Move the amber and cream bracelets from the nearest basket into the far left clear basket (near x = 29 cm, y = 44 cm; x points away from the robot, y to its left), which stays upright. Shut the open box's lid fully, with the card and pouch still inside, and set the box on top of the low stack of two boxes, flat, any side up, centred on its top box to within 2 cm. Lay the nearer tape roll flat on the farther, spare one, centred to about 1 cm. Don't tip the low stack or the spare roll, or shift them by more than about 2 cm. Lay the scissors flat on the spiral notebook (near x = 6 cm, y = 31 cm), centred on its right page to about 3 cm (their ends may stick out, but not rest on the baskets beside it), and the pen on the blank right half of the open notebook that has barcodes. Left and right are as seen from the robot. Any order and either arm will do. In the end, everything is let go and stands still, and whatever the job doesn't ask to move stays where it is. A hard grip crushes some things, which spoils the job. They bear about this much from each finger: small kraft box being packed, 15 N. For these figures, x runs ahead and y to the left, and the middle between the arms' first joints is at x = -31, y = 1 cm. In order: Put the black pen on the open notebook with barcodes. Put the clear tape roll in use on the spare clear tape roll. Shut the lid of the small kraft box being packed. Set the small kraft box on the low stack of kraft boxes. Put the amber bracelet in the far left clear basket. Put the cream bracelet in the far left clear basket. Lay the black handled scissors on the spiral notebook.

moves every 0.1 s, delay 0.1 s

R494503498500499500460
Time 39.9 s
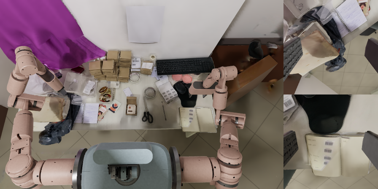C568 R595778360502600505600499499082e613746312 L389736353502600496576496436081e354705325

R491506496499499500460
R478513491499498500473
R468518488499496500486e492509494
R458524484498494500493e489511492
R454527482498493500500
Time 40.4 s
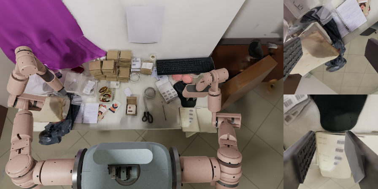C568 R581785355501600504600499503034e608750310 L389736353502600496576496436081e354705325

R449528480498494500500
R448529480498494500500
R451527482498494500500e479510493
R454526482498494500500e483507494
R464521486498494500500
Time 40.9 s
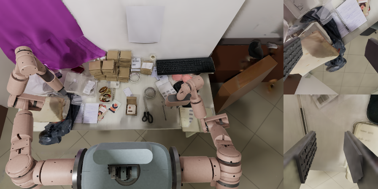C568 R556799346499600502599501513033e596756305 L389736353502600496576496436081e354705325

R470517490499496500500
R481512492
R488508494
R496504498e501497503
Re504496504
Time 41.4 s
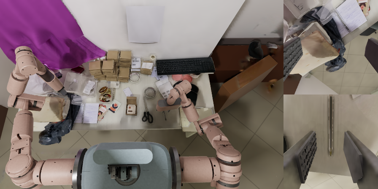C568 R545805341498600500599502516033e591759302 L389736353502600496576496436081e354705325

R504500501
R503500501
R503501501
R502501500
hold
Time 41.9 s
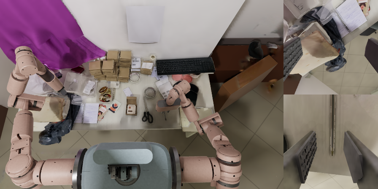C568 R545805341499600500599501516033e591758303 L389736353502600496576496436081e354705325

hold
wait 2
R500505504
R501511508
R501518510500499499500
R501524510
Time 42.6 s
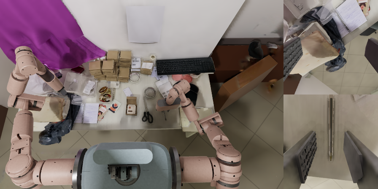C568 R546809344499600500599501517033e592758302 L389736353502600496576496436081e354705325

R501521505
R501516500
R500508499
R500503499
Re504498502
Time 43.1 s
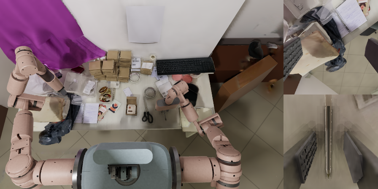C568 R546815346500600501599500517033e592759301 L389736353502600496576496436081e354705325

Re504498502
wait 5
R499500500
R499501500
hold
R499502500
R498503500
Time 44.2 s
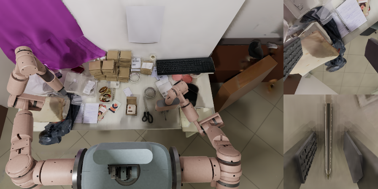C568 R546816345500600500598500517033e593759301 L389736353502600496576496436081e354705325

R499502499
R499502499
R500502500
R500503500
R500503500
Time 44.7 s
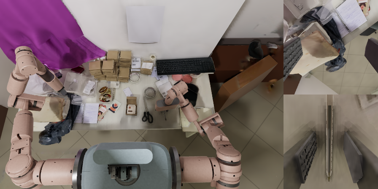C568 R545816346500600501599500517033e593759301 L389736353502600496576496436081e354705325

R500503500e504498502
R500503500e504498502
R501503500
R500500500
hold
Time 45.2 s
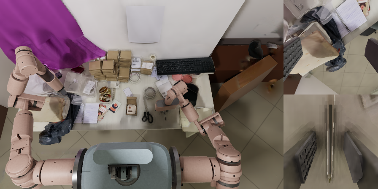C568 R545817346500600501598500517033e594759302 L389736353502600496576496436081e354705325

hold
R500499500
R501498499
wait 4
R500500500500500500467
R500499500500500500467
R500499500500500500491
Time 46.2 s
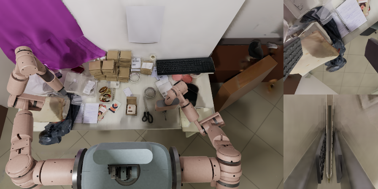C568 R545817346500600501598500517006e594758302 L389736353502600496576496436081e354705325

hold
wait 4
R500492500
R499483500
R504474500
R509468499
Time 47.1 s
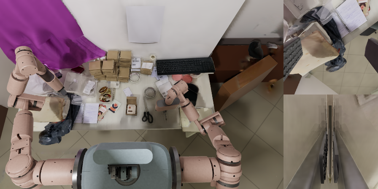C568 R546811345500600500598500518004e597758302 L389736353502600496576496436081e354705325

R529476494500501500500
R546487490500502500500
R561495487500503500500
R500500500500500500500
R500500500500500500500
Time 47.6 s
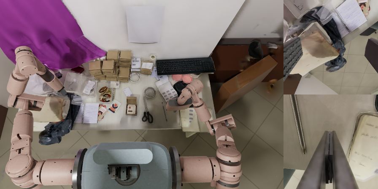C568 R562805342501600499599499515000e607756302 L389736353502600496576496436081e354705325

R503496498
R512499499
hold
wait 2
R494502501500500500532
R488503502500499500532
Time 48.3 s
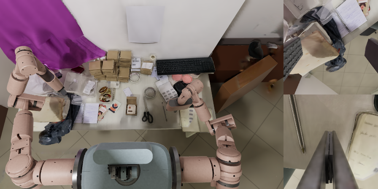C568 R561803342499600500599501515017e605756302 L389736353502600496576496436081e354705325

R476506504500498500515
R467509505
R469511504500498500500
R474512504e486498505
R485516502e495499502
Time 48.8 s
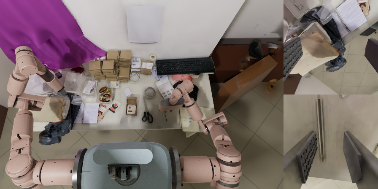C568 R548809343499600500598501518032e598757303 L389736353502600496576496436081e354705325

R494519502
R498517500
R500514499
R500508499
R500503499
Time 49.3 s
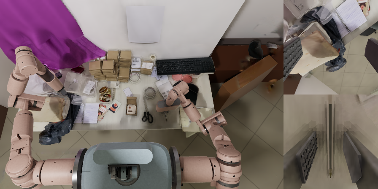C568 R546815344499600500598501518032e597758302 L389736353502600496576496436081e354705325

hold
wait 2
R500502500
R500503500
R500503500
R500502500
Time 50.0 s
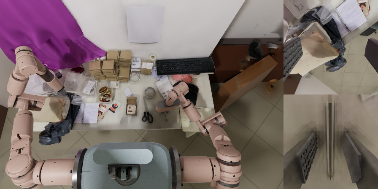C568 R546816344499600500598501518032e597758302 L389736353502600496576496436081e354705325

R500502500
R500502500
R500503500
R500503500
R500500500
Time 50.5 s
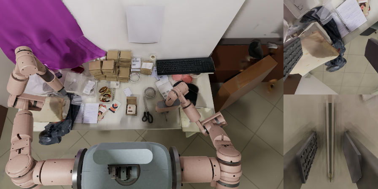C568 R546817344499600500598501518032e597758302 L389736353502600496576496436081e354705325

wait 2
R500499499
R500498499
hold
R500499500500500500468
R501499500500500500468
R500500500500500500491
R500500500500500500495
R500499500500500500495
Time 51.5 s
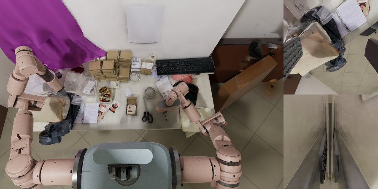C568 R546817344499600501598501518006e597758302 L389736353502600496576496436081e354705325

R500499500500500500495
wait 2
R500492500
R500484500
R504475500
R509468499
R528476495500501500495
R546486492500502500495
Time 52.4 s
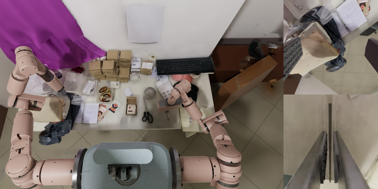C568 R551805343498600500598501518006e603755303 L389736353502600496576496436081e354705325

R561495488500503499495
R567499485500504499495e563491478
R569500484500504499495e576477477
R570499485500503499495
R571499485500503499495
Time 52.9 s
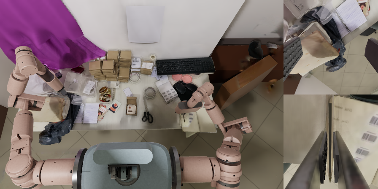C568 R582804335498600499599502513006e632745295 L389736353502600496576496436081e354705325

R575497486500503498495
R570497486500503498495
R563498487500503499495
R549502489500503499495
R538504490499503499495
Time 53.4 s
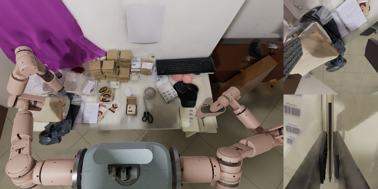C568 R613803330499600501600501509006e661721282 L389736353502600496576496436081e354705325

R523512494
R514519496
R504519498
R501516498e500500500
R499509499e500497501
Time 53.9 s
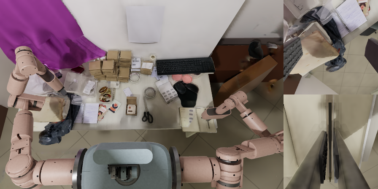C568 R619811328499600499600501507006e665718276 L389736353502600496576496436081e354705325

R500502501
hold
hold
hold
hold
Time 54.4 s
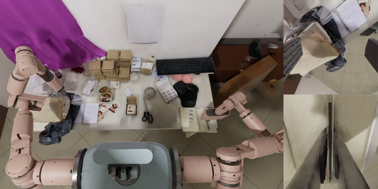C568 R619812328499600499600501508006e665717276 L389736353502600496576496436081e354705325

R500500500500500500521
R500500500500500500521
R500500500500500500510
hold
hold
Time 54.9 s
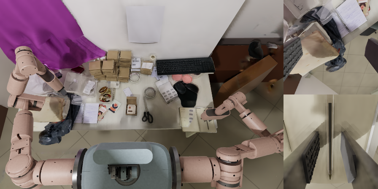C568 R619812328499600499600501508026e665717277 L389736353502600496576496436081e354705325

hold
R500492500
R500484500
R498473502
R496464504
R482471513505498501500
R468482522509497502500
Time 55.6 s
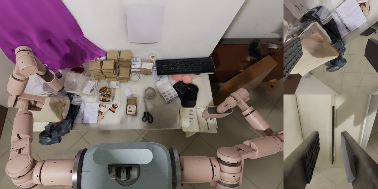C568 R616800330499600501600501508026e664713281 L389736353502600496576496436081e354705325

R454493530511495502500
R447497537513494502500
R441500539514493503500e480493542
R441501538514493503500
R441502537513493502500
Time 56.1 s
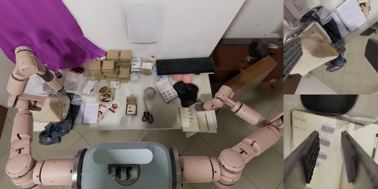C568 R590799346493597523599503516026e657709296 L389736353502600496576496436081e354705325

R441503535513493502500
R439503534513493503500
R440504533512494503500
R440504533512494503500
R439504533512494503500e460520525
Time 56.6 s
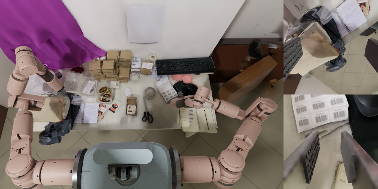C568 R560800365486589544596502527026e640719311 L389736353502600496576496436081e354705325

R441504532512494503500e460519521
R443503531512494502500
R452503525510495502500
R460503520508496502500
R473502514505498502500
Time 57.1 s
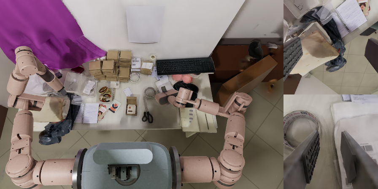C568 R535801379478578558594500535026e624728318 L389736353502600496576496436081e354705325

R481501508503498501500
R491501503
R497500501
hold
hold
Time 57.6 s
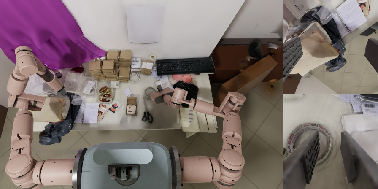C568 R530801381476576560593501536026e619731319 L389736353502600496576496436081e354705325

R499506503
R498513506
R497521508
R497526508
R498522504
R499516500
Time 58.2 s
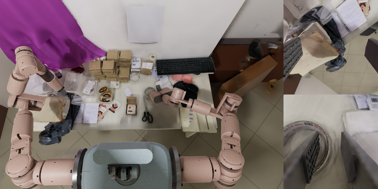C568 R530811385476576560593501536026e617734318 L389736353502600496576496436081e354705325

R500508499
R500503499
hold
hold
R500500500500500500474
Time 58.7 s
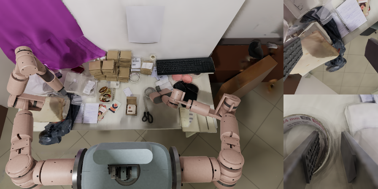C568 R529813385476576560593501536026e616735317 L389736353502600496576496436081e354705325

R500500500500500500474
R500500500500500500494
hold
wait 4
R500492500
R500484500
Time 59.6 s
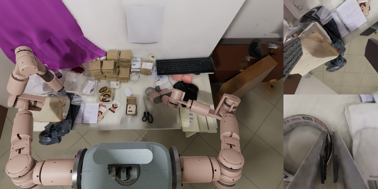C568 R529813384476577560593501536005e615735318 L389736353502600496576496436081e354705325

R495477506
R491473513
R477480528
R465489540
R457494546
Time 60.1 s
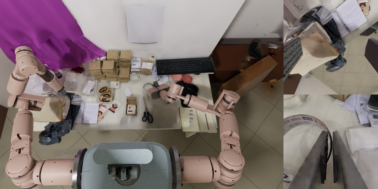C568 R522804394477577560593500536005e607731322 L389736353502600496576496436081e354705325

R454495547
R460495540499501501496e446498508
R466495532e452498504
R476498521
R483498513
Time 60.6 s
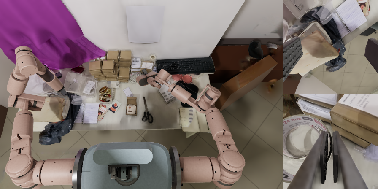C568 R504803413477577559593501536005e585729327 L389736353502600496576496436081e354705325

R492498507
R496499502
hold
hold
hold
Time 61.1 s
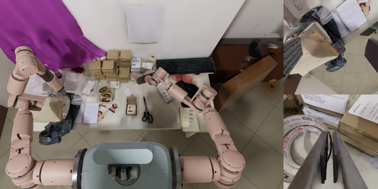C568 R502802415477577559593501536005e579728327 L389736353502600496576496436081e354705325

hold
R496504502
R492509504
R493512503
R496512501
R499508500
R499502499
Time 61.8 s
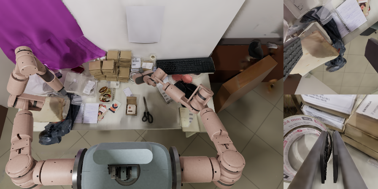C568 R500806416477577560593501536005e576729326 L389736353502600496576496436081e354705325

R500500500
hold
R500500500500500500516
R500500500500500500516
R500500500500500500508
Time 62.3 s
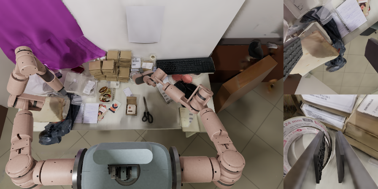C568 R500806416477577560593501536020e575729326 L389736353502600496576496436081e354705325

hold
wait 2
R500491500
R500483500
R503477493501498500500 Le487488496
R507474487501496501500 Le483485495
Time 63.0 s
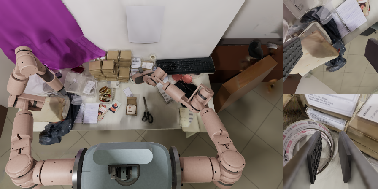C568 R499801415475576560593501537020e581728327 L389736353502600496576496435081e354705325

R517485468501490500487 L505503501501501499460
R524496452501485500487 L514507503501503497460
R532503442501482500500 L530516506501507493461
R533504438501481500500e573509476 L543522509502510490474e505514500
R530505436501481501500e567506472 L553528511503512487488e510522499
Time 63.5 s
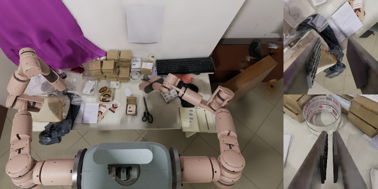C568 R510796390459575552579500561005e608728323 L399741356511599498570491429025e354708324

R526506434500481501500 L558530512504513486500
R519507432500478500500 L561532511503513486500
R511507431500476500500 L561532511503513486500
R500508431499474500500 L561532511503513486500
R492509432499473500500 L561532511503513486500
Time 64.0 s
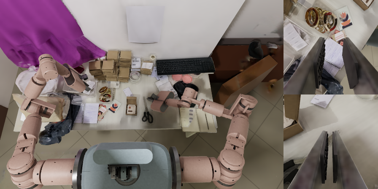C568 R516800354440574530546500589004e630727314 L429756363535594501547483413021e364722324

R478508440499477501500e499502499 L562532511503513486500
R469509446499481501500e485511504 L562532511503513486500
R462508463499490501500 L561531511503513486500
R460507477 L561531511503513486500
R468504487 L560530511503512486500
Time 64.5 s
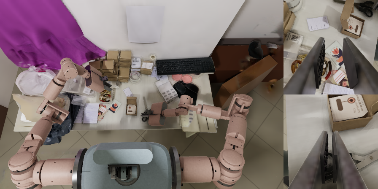C568 R501803332434574513521501598004e628729315 L460772370557582495518481403021e378733322

R478502491 L558528512503511486500
R489501496 L548523511503509489500
R496500499 L540519509502507491500
L527513508501505494500
L517507507501502496500
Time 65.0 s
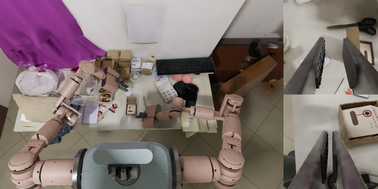C568 R495804330433573513520501598004e621733316 L483784374569571486498483401021e392735323

Re499495504 L507502507
Re499495504 L501500506
L498500506
L498500506
L498500506
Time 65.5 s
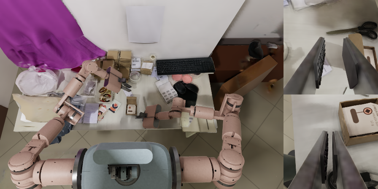C568 R496804329434574513520501598004e621732317 L485784374570570486496484401021e395734324

L498500506
L498500503
L499500502
hold
hold
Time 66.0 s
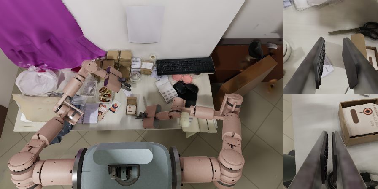C568 R496804329433574513520501598004e620733317 L485784375570570487497485401021e395733324

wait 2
R495504500500501499500 L502506500
R491509501 L504511500500501500500
R484514502501503500500 L508521500500503500500
R481518503500504500500 L512529500500503500500
R485513504 L513529500499502500500
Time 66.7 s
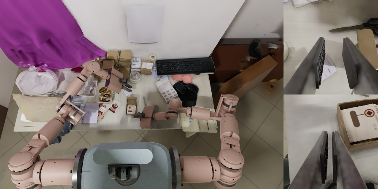C568 R490809331434574516524500597004e616736317 L487792376570570486494486401021e399731325

R492506508 L512526500499502500500
R497502506 L510517500
R499501502 L507510500
L503501495e494501501
L501493489e480514496
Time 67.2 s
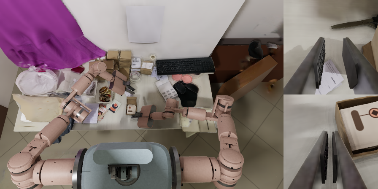C568 R489811333435574516525501597004e612738316 L492799376570570484493485401021e404729326

L496489480
L494486475
L494488471501502500507
L495490469500502500507
Re498496504 L495502470500501500530
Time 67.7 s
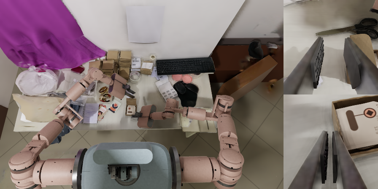C568 R489811333435574516525501597004e612738317 L491792363570569483492484402027e393739320

Re498495504 L496514472501500500527
L496522478500500500526
L497523484500500500517
R505496497 L498521490499500500516
R509493494 L499518492500500500511
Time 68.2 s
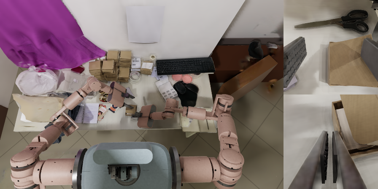C568 R489810332434574516524501597004e614736317 L490801353570569483491485402077e387748313

R522487492500501499500 L500515495500500500505
R532482490 L500513496
R544485498496506486500 L500507498
R551489506491511475500 L500503499
R541487510493509477500
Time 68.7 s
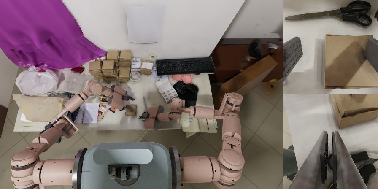C568 R507805330451586515534503594004e619729320 L489806352570569483491485402081e387750311

R533490509494507482500
R522494506496505488500
R514496505497503492500e490481512
R507498502499501496500e494486508
R502498502
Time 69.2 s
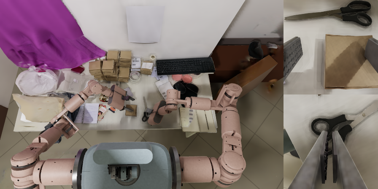C568 R518802333471595512541501591004e612719327 L489806352570569483491485402081e387750311

hold
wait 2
L499501500
L500502500
L500501500
L500501500
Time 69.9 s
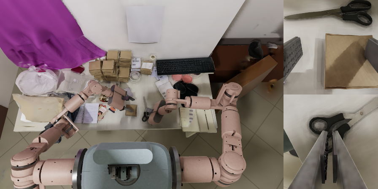C568 R518802333471595512541501591004e612718328 L489806352570569483491485402081e387750311

L500502500
hold
L500501500
L500502501
hold
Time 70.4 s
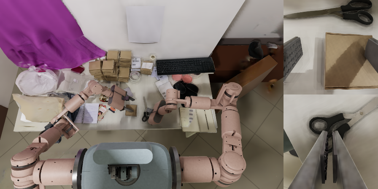C568 R518802333471595512541501591004e612718328 L489807352570569483491485402081e387750311

L500501500
L500501500
hold
L500501500
L500502500
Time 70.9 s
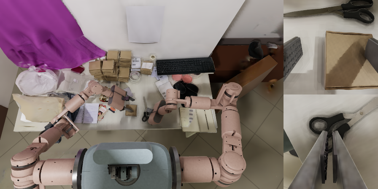C568 R518802333471595512541501591004e612718328 L489808352570569483491485402081e388750311

L500502500
L500502500
L500503500
L500500500
L500500500
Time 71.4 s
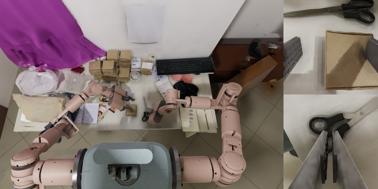C568 R518802333471595512541501591004e612718328 L490808352570569483491485402082e388750311

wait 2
L500497500496499501500
L500492500492499502500
L498493492495499501500
L497496484
L495501480
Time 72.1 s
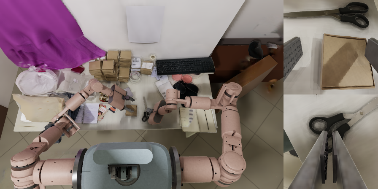C568 R518802333471595512541501591004e612718328 L489806349570569480493478403082e388750312

L495501481
L497501489
L499501497
hold
hold
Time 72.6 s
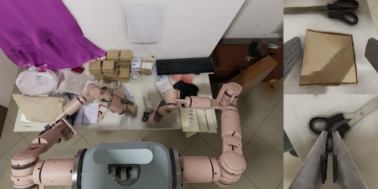C568 R518802333471595512541501591004e612718328 L488806344570569480493478403082e383754307

L500503499505500499500
L500506499510500499500
L499509498514500499500
L499510498516501499500
L499513497509501499500
L499515498
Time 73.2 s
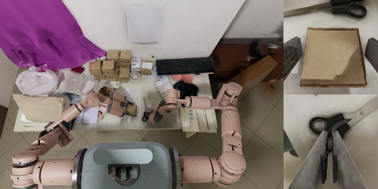C568 R518802333471595512541501591004e612718328 L488810344571570494492500400082e380758301

L499509499500499500495
L500503499500499500495e504505494
L501500500500500500495e505504495
L501500500500500500495
L500500500500500500495
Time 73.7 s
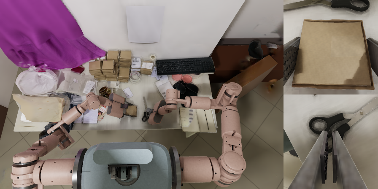C568 R518802333471595512541501591004e612718328 L488812344571570495492500400075e380760298

L500500500
L501500500500500500495
L500500500500500500495
L499500500500500500495
L500499500500500500509
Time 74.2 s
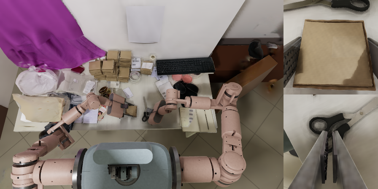C568 R518802333471595512541501591004e612718328 L488813344571571495492500400074e381760298

hold
hold
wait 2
L500493502
L500486504
L498475511
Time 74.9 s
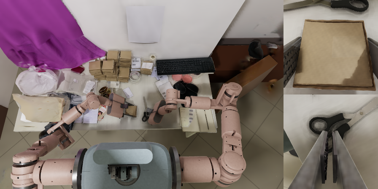C568 R518802333471595512541501591004e612718328 L488810344570571494492500400074e380760298

L496466517501499500500
L493468526501482500500
L490475532501467500500
L486481535502462500500
L485481538501460500500
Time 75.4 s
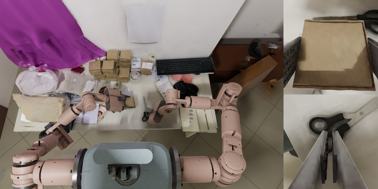C568 R518802333471595512541501591004e612718328 L483796359567571523533499406074e384762295

L488484541501460500500
L491486544502460500500
L494489545501459500500
L496491546501459500500e559493501
L499494546501460500500e555482514
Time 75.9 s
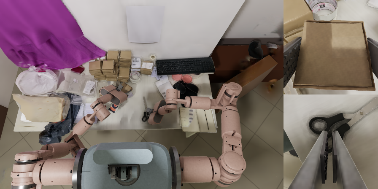C568 R518802333471595512541501591004e612718328 L476790382533571562590497456074e406766288

L498495548502461501500
L501496545501471501500
L503496541501481501500e515463547
L500498540501491501500e497467546
L498499540
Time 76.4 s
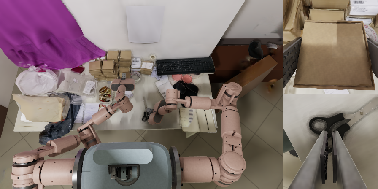C568 R518802333471595512541501591004e612718328 L475791404500571571600499501074e423754301

L498500530
L500500519e494484519
L501499509e494490513
L499498504
hold
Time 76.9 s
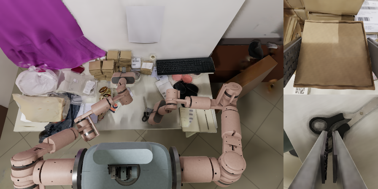C568 R518802333471595512541501591004e612718328 L475791412500571571600499501074e421746310

hold
L500501505
L500502510
L500503512
L500504512e498489511
L500506507e496492509
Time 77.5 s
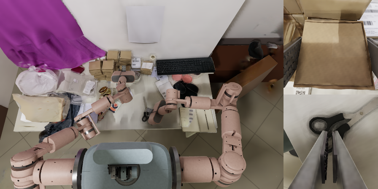C568 R518802333471595512541501591004e612718328 L475793416500571571600498501074e422744312

L499506504
L500504501
hold
hold
hold
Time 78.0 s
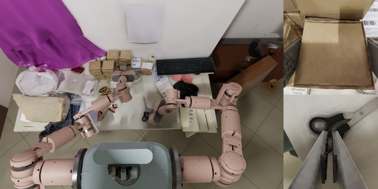C568 R518802333471595512541501591004e612718328 L474794417500570571600499501074e421742313

L500500500500500500514
L500500500500500500508
hold
hold
hold
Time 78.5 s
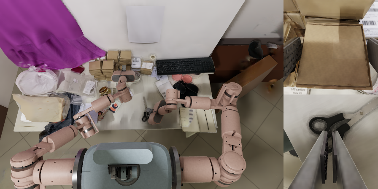C568 R518802333471595512541501591004e612718328 L474794417500570571600499501081e421743313

hold
L500495494
L500490488
L499481475
L498475465
L491479456491504499500
L484485451483508498500
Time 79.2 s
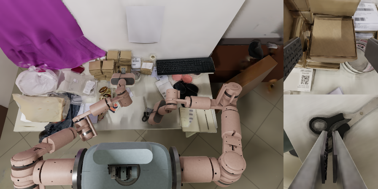C568 R518802333471595512541501591004e612718328 L474785403502574567600500498081e416745312

L471496457476508496460
L462506464472508496460e465485522
L451516478467501498465e468468533
L444521490464495501478
L452518497469493500490
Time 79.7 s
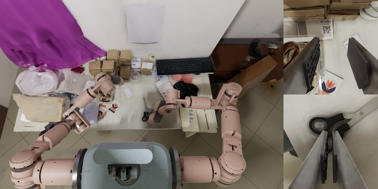C568 R518802333471595512541501591004e612718328 L453791386509598519599492493028e405738320

L462515499475494500500
L474510499483496500500e495461521
L484504500490497500500e496468515
L491501501496499500500
L497500501
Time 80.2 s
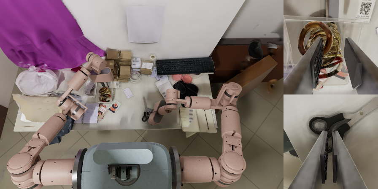C568 R518802333471595512541501591004e612718328 L440796385509599492600491502026e403722329

hold
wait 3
L500507500
L501514500
L502521499
L502525498
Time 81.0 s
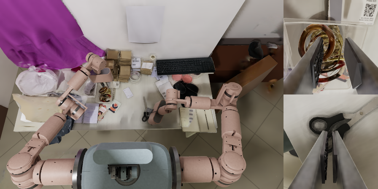C568 R518802333471595512541501591004e612718328 L441801386510599493600491502026e403722329

L501521499e501499501
L500516499e500496502
L499508500
L499503500
hold
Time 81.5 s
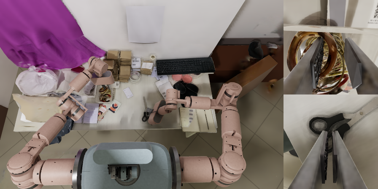C568 R518802333471595512541501591004e612718328 L442807385509599492600491502026e403723329

hold
hold
L500500500500500500475
L500499500500500500475
L500500500500500500489
L500500500500500500489
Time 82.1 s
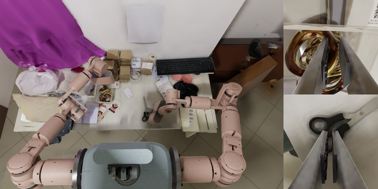C568 R518802333471595512541501591004e612718328 L442807386509599492600491502012e403723329

L500500500499500500489
Le499495502
hold
hold
hold
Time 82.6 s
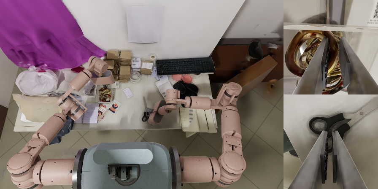C568 R518802333471595512541501591004e612718328 L442807386509599492600491502012e403722330

hold
L499493499
L498486499
L495474498
L493464497
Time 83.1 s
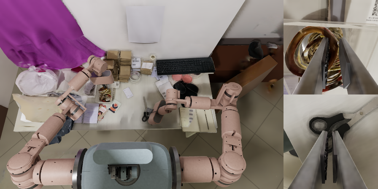C568 R518802333471595512541501591004e612718328 L441802384509599491600491502012e399723329

L480467499504501499490
L469474500507502498490
L451489501510502497490e436522486
L441498503512503495490e427525477
L432505504513503496490
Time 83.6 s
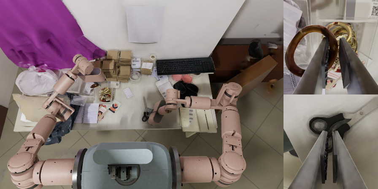C568 R518802333471595512541501591004e612718328 L423791385514599505599486496012e378729323

L433506506515502497490
L436508507516500499490
L439510508516499501490
L449510507514500501490
L459508505511500501490
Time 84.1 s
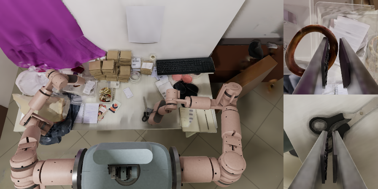C568 R518802333471595512541501591004e612718328 L394793389517593532598486490012e351739306

L472506503507499501490
L482505502505499501490
L492503500
L498502499
hold
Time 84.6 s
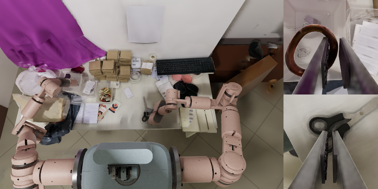C568 R518802333471595512541501591004e612718328 L386795390515590540599488490012e343742297

hold
L499509501500502499490
L496517503499503499490
L495528503
L496534503500501499490
L499529501
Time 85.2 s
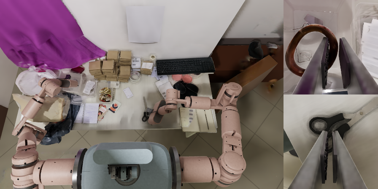C568 R518802333471595512541501591004e612718328 L384805392518590540598487486012e344743296

L500522500
L501511500
L501503500
hold
hold
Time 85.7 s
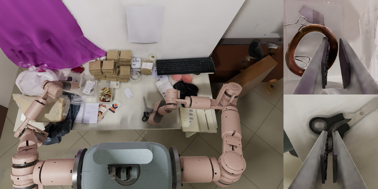C568 R518802333471595512541501591004e612718328 L384810392518590540598486487012e345745294

L500500500499500500514
L500500500499500500513
L501500500500500500506
hold
hold
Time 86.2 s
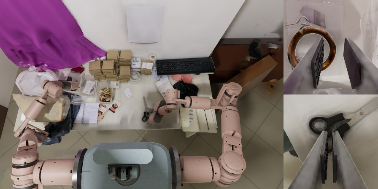C568 R518802333471595512541501591004e612718328 L383810392518590539598487487025e345745295

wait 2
L499493499
L499485498
L500472495
L501462493
L515465492495500500500
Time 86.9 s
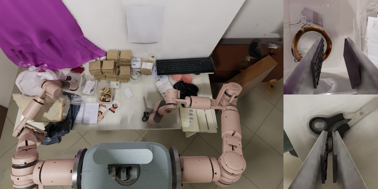C568 R518802333471595512541501591004e612718328 L384800390518590539598486487025e346742298

L530474490489500500500
L550484491483500500500
L561491491480499500500
L569494493482500498500
L570497494485500497500
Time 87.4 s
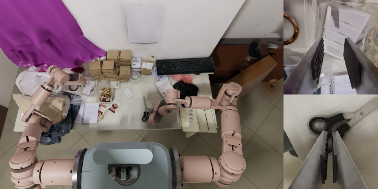C568 R518802333471595512541501591004e612718328 L407794385518598511598483494025e360734315

L567501495487500496500
L565503496489501496500
L554503497492501496500
L545503498494500497500
L530502499496500498500
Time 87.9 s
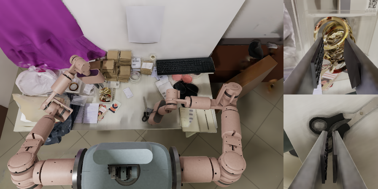C568 R518802333471595512541501591004e612718328 L435796383524597493597476498025e383727327

L521500499497500498500
L509500499
L503500500
hold
hold
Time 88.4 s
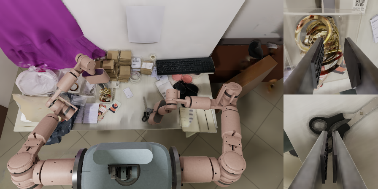C568 R518802333471595512541501591004e612718328 L441796383525596491597474498025e389725328

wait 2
L502506502
L504512505
L504519505
L504522504
L503519502
L501514500
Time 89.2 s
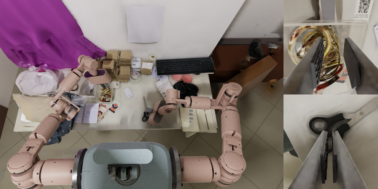C568 R518802333471595512541501591004e612718328 L443804385526596491596474499025e392725329

L500508500
L500503500
hold
hold
hold
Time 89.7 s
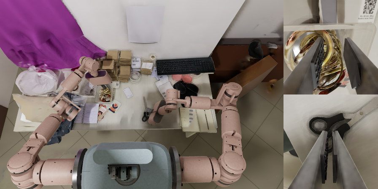C568 R518802333471595512541501591004e612718328 L443806385526596491597474499025e393725328

L500501500
L500502500
hold
L500502500
L500502500
hold
L500502500
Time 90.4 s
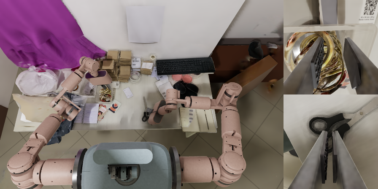C568 R518802333471595512541501591004e612718328 L443807385526596491596474499025e394725328

L500503500
L500500500
L500500500
L500500499
L500499500
hold
L500499500500500500476
L500498500500500500476
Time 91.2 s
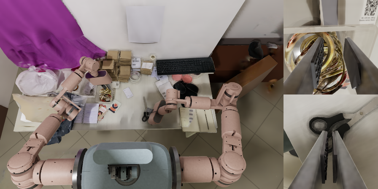C568 R518802333471595512541501591004e612718328 L443807386526596491597474498007e394725328

L500499500500500500494
L500499500500500500495
L500499500500500500495
L500500500500500500495
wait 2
L499492499
L498485499
L495473498
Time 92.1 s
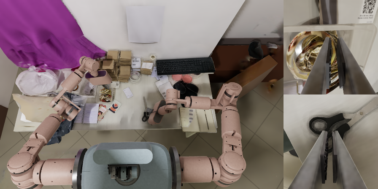C568 R518802333471595512541501591004e612718328 L442804385526596491597474498006e391725328

L492463497
L478468499504500501495
L465477502508500502495
L448491503511500504495
L437499505513500505495
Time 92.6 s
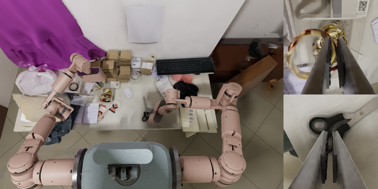C568 R518802333471595512541501591004e612718328 L430790385523597500597477496006e378728325

L433505510514500504495
L434506515515500504495
L436507521516499503495
L439508526516500502495
L447510526514500501495
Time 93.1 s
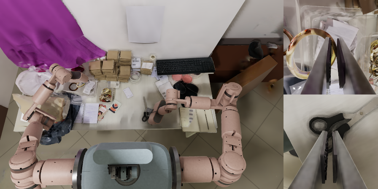C568 R518802333471595512541501591004e612718328 L398793393518595527598485489006e356735312

L455510524513500501495
L470518517508500501495
L481526511504500500495
L492530507
L497531504
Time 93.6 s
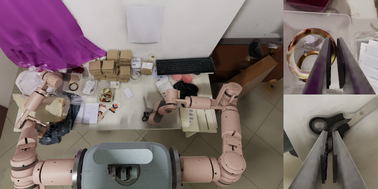C568 R518802333471595512541501591004e612718328 L384802402517590540598487487006e348739304

L501524502
L501517501
L500509501
L500503500
hold
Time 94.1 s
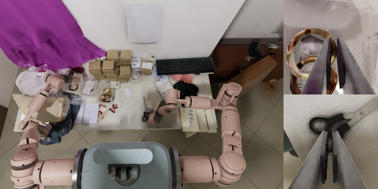C568 R518802333471595512541501591004e612718328 L384809403518590540598487487006e350742303

hold
L500500500500500500514
L500500500500500500513
L500500500500500500506
hold
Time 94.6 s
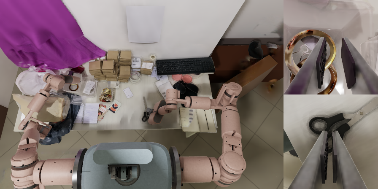C568 R518802333471595512541501591004e612718328 L384809403518590540598487487018e350742303

hold
hold
R499500502502505501540 L499494499
R499501503505509503540 L499488498
R497501506511517507531 L497476496
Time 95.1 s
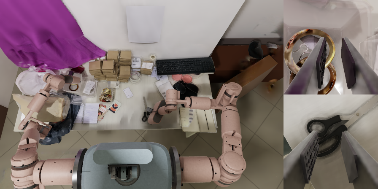C568 R517801334470594518548499588044e609717329 L384808402518590539598487487018e349740304

R496503508515526510515 L496466494
R494503508518530511505 L494460493497499502500
R492501510521531512500 L491458493494498504500
R491498516525535513500e408510507 L491461496493498505500
R488498514526538514500e416552482 L491466497491498505500
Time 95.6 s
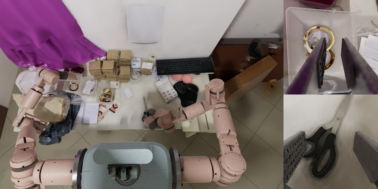C568 R518804340476578558589492546058e593719330 L381789398513594533599490490018e347733308

R486499506521530512500e439562469 L494476498493498504500
R490503498514523509500 L497482500496499503500
R496503500509516506500 L499492500
R495502499505510504500 L500497501
R498501499502504502500e497514489
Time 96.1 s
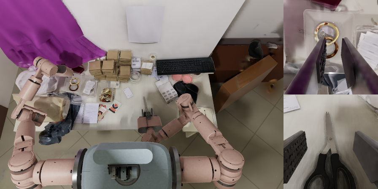C568 R514804343494557582600500507058e571737320 L379782398508596526600494493018e349725315

Re503508494
hold
hold
hold
R500506501
R500512503501501500500
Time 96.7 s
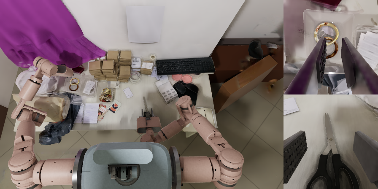C568 R514804343495557582600501506058e571741317 L379782398508596526600494493018e349725315

R500519503
R500523502e508518486
R500519501e509518486
R503515499
R501508499
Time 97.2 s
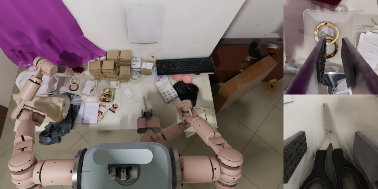C568 R514813344495556583600501505058e573746313 L379782398508596526600494493018e349725315

R500503500
hold
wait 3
R500502500
R500503500
R500503500e505508493
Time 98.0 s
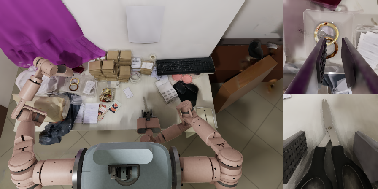C568 R514814345496556583600501505058e573747312 L379782398508596526600494493018e349725315

R500500500
R500500500
hold
hold
hold
R500499500500499499460
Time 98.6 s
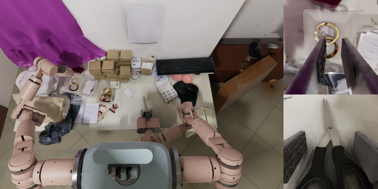C568 R514814345495556583600501505058e575749311 L379782398508596526600494493018e349725315

R500499500500499499460
R499499500500500500463
R500499500500500500464e504506495
R501500500500500500464e505506495
R502501500500500500464
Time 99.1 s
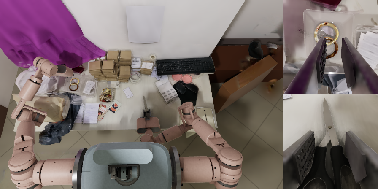C568 R514814345496556583600500505037e575749311 L379782398508596526600494493018e349725315

hold
hold
hold
R498493500
R497485500
R492473500
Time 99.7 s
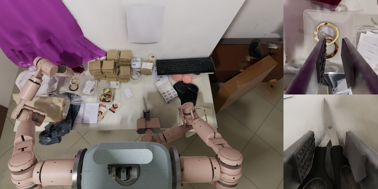C568 R513812344495557582600500506037e576749311 L379782398508596526600494493018e349725315

R487463501e490494504
R480468501500489501490e507489511
R477479500500478501490
R476486501501467500490
R473488501501460500490
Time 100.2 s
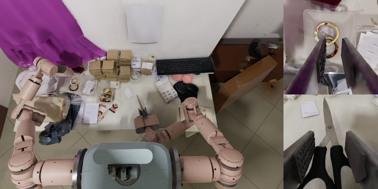C568 R502799343471556577594501535037e581738319 L379782398508596526600494493018e349725315

R473491502501458500490
R471492503501459500490
R468493503501462499490
R464493503501464499490
R452495502501478500490
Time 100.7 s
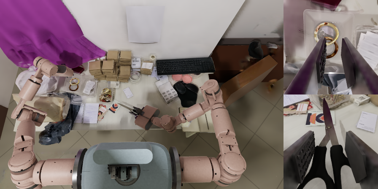C568 R484797340426557537546502589037e594714333 L379782398508596526600494493018e349725315

R442497502501491500490e456497504
R433500495500495500490e446509499
R432501493499496501490
R432501493500496501490
R432501493500496501490
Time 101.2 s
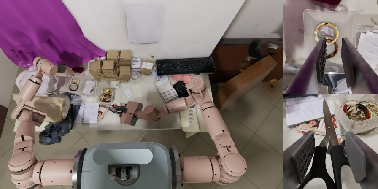C568 R453796341423556530537501593037e573711333 L379782398508596526600494493018e349725315

R433504493500496500490e446512483
R433507493500496500490e451521478
R443514494
R452519493
R469523495496502502490
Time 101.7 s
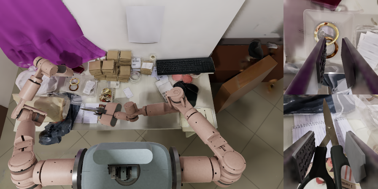C568 R423801339421556527530497595036e552722322 L379782398508596526600494493018e349725315

R479525496495503502490e491557457
R490522497496503501490
R498518496496502501490
R500509499
R500503500
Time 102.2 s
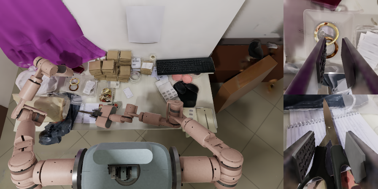C568 R418810338421556526532501595037e550740309 L379782398508596526600494493018e349725315

hold
hold
hold
hold
R500500500500500500516
R500499500500500500516
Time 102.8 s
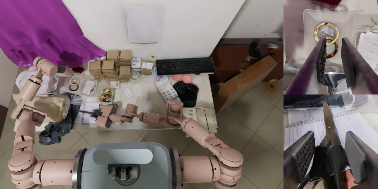C568 R418810338421556526532501595040e550741308 L379782398508596526600494493018e349725315

R500499500500500500511
Re501507495
R503493499e507510496
R506486497
R515477496
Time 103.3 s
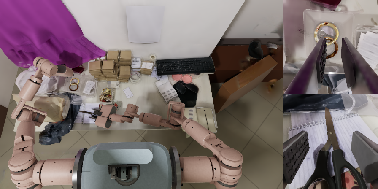C568 R418806337421555526532502595053e554743308 L379782398508596526600494493018e349725315

R524473494
R532476493
R535480492e538515500
R528487494e528513497
R519492497
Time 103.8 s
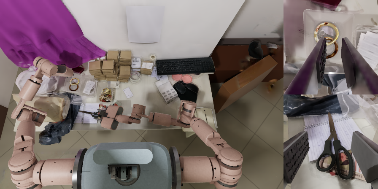C568 R431795332421555526532502595053e566747310 L379782398508596526600494493018e349725315

R509495500
R503498502
R501499502
R500499502
R500499502
R501499502
hold
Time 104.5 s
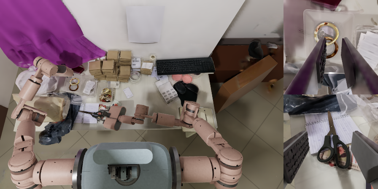C568 R434794332421555526532502595053e570749310 L379782398508596526600494493018e349725315

hold
hold
hold
hold
hold
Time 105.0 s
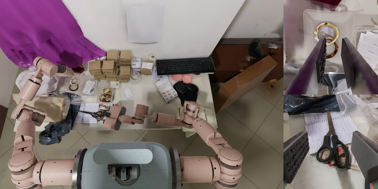C568 R434794332421555526532501595053e570749310 L379782398508596526600494493018e349725315

hold
hold
hold
hold
hold
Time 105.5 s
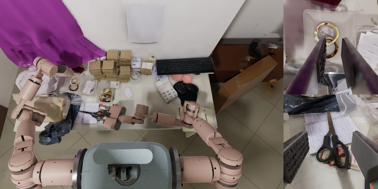C568 R434794332421555526532501595053e570749310 L379782398508596526600494493018e349725315

hold
hold
hold
hold
hold
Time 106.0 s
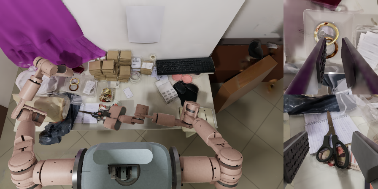C568 R434794332421555526532501595053e570749310 L379782398508596526600494493018e349725315

done
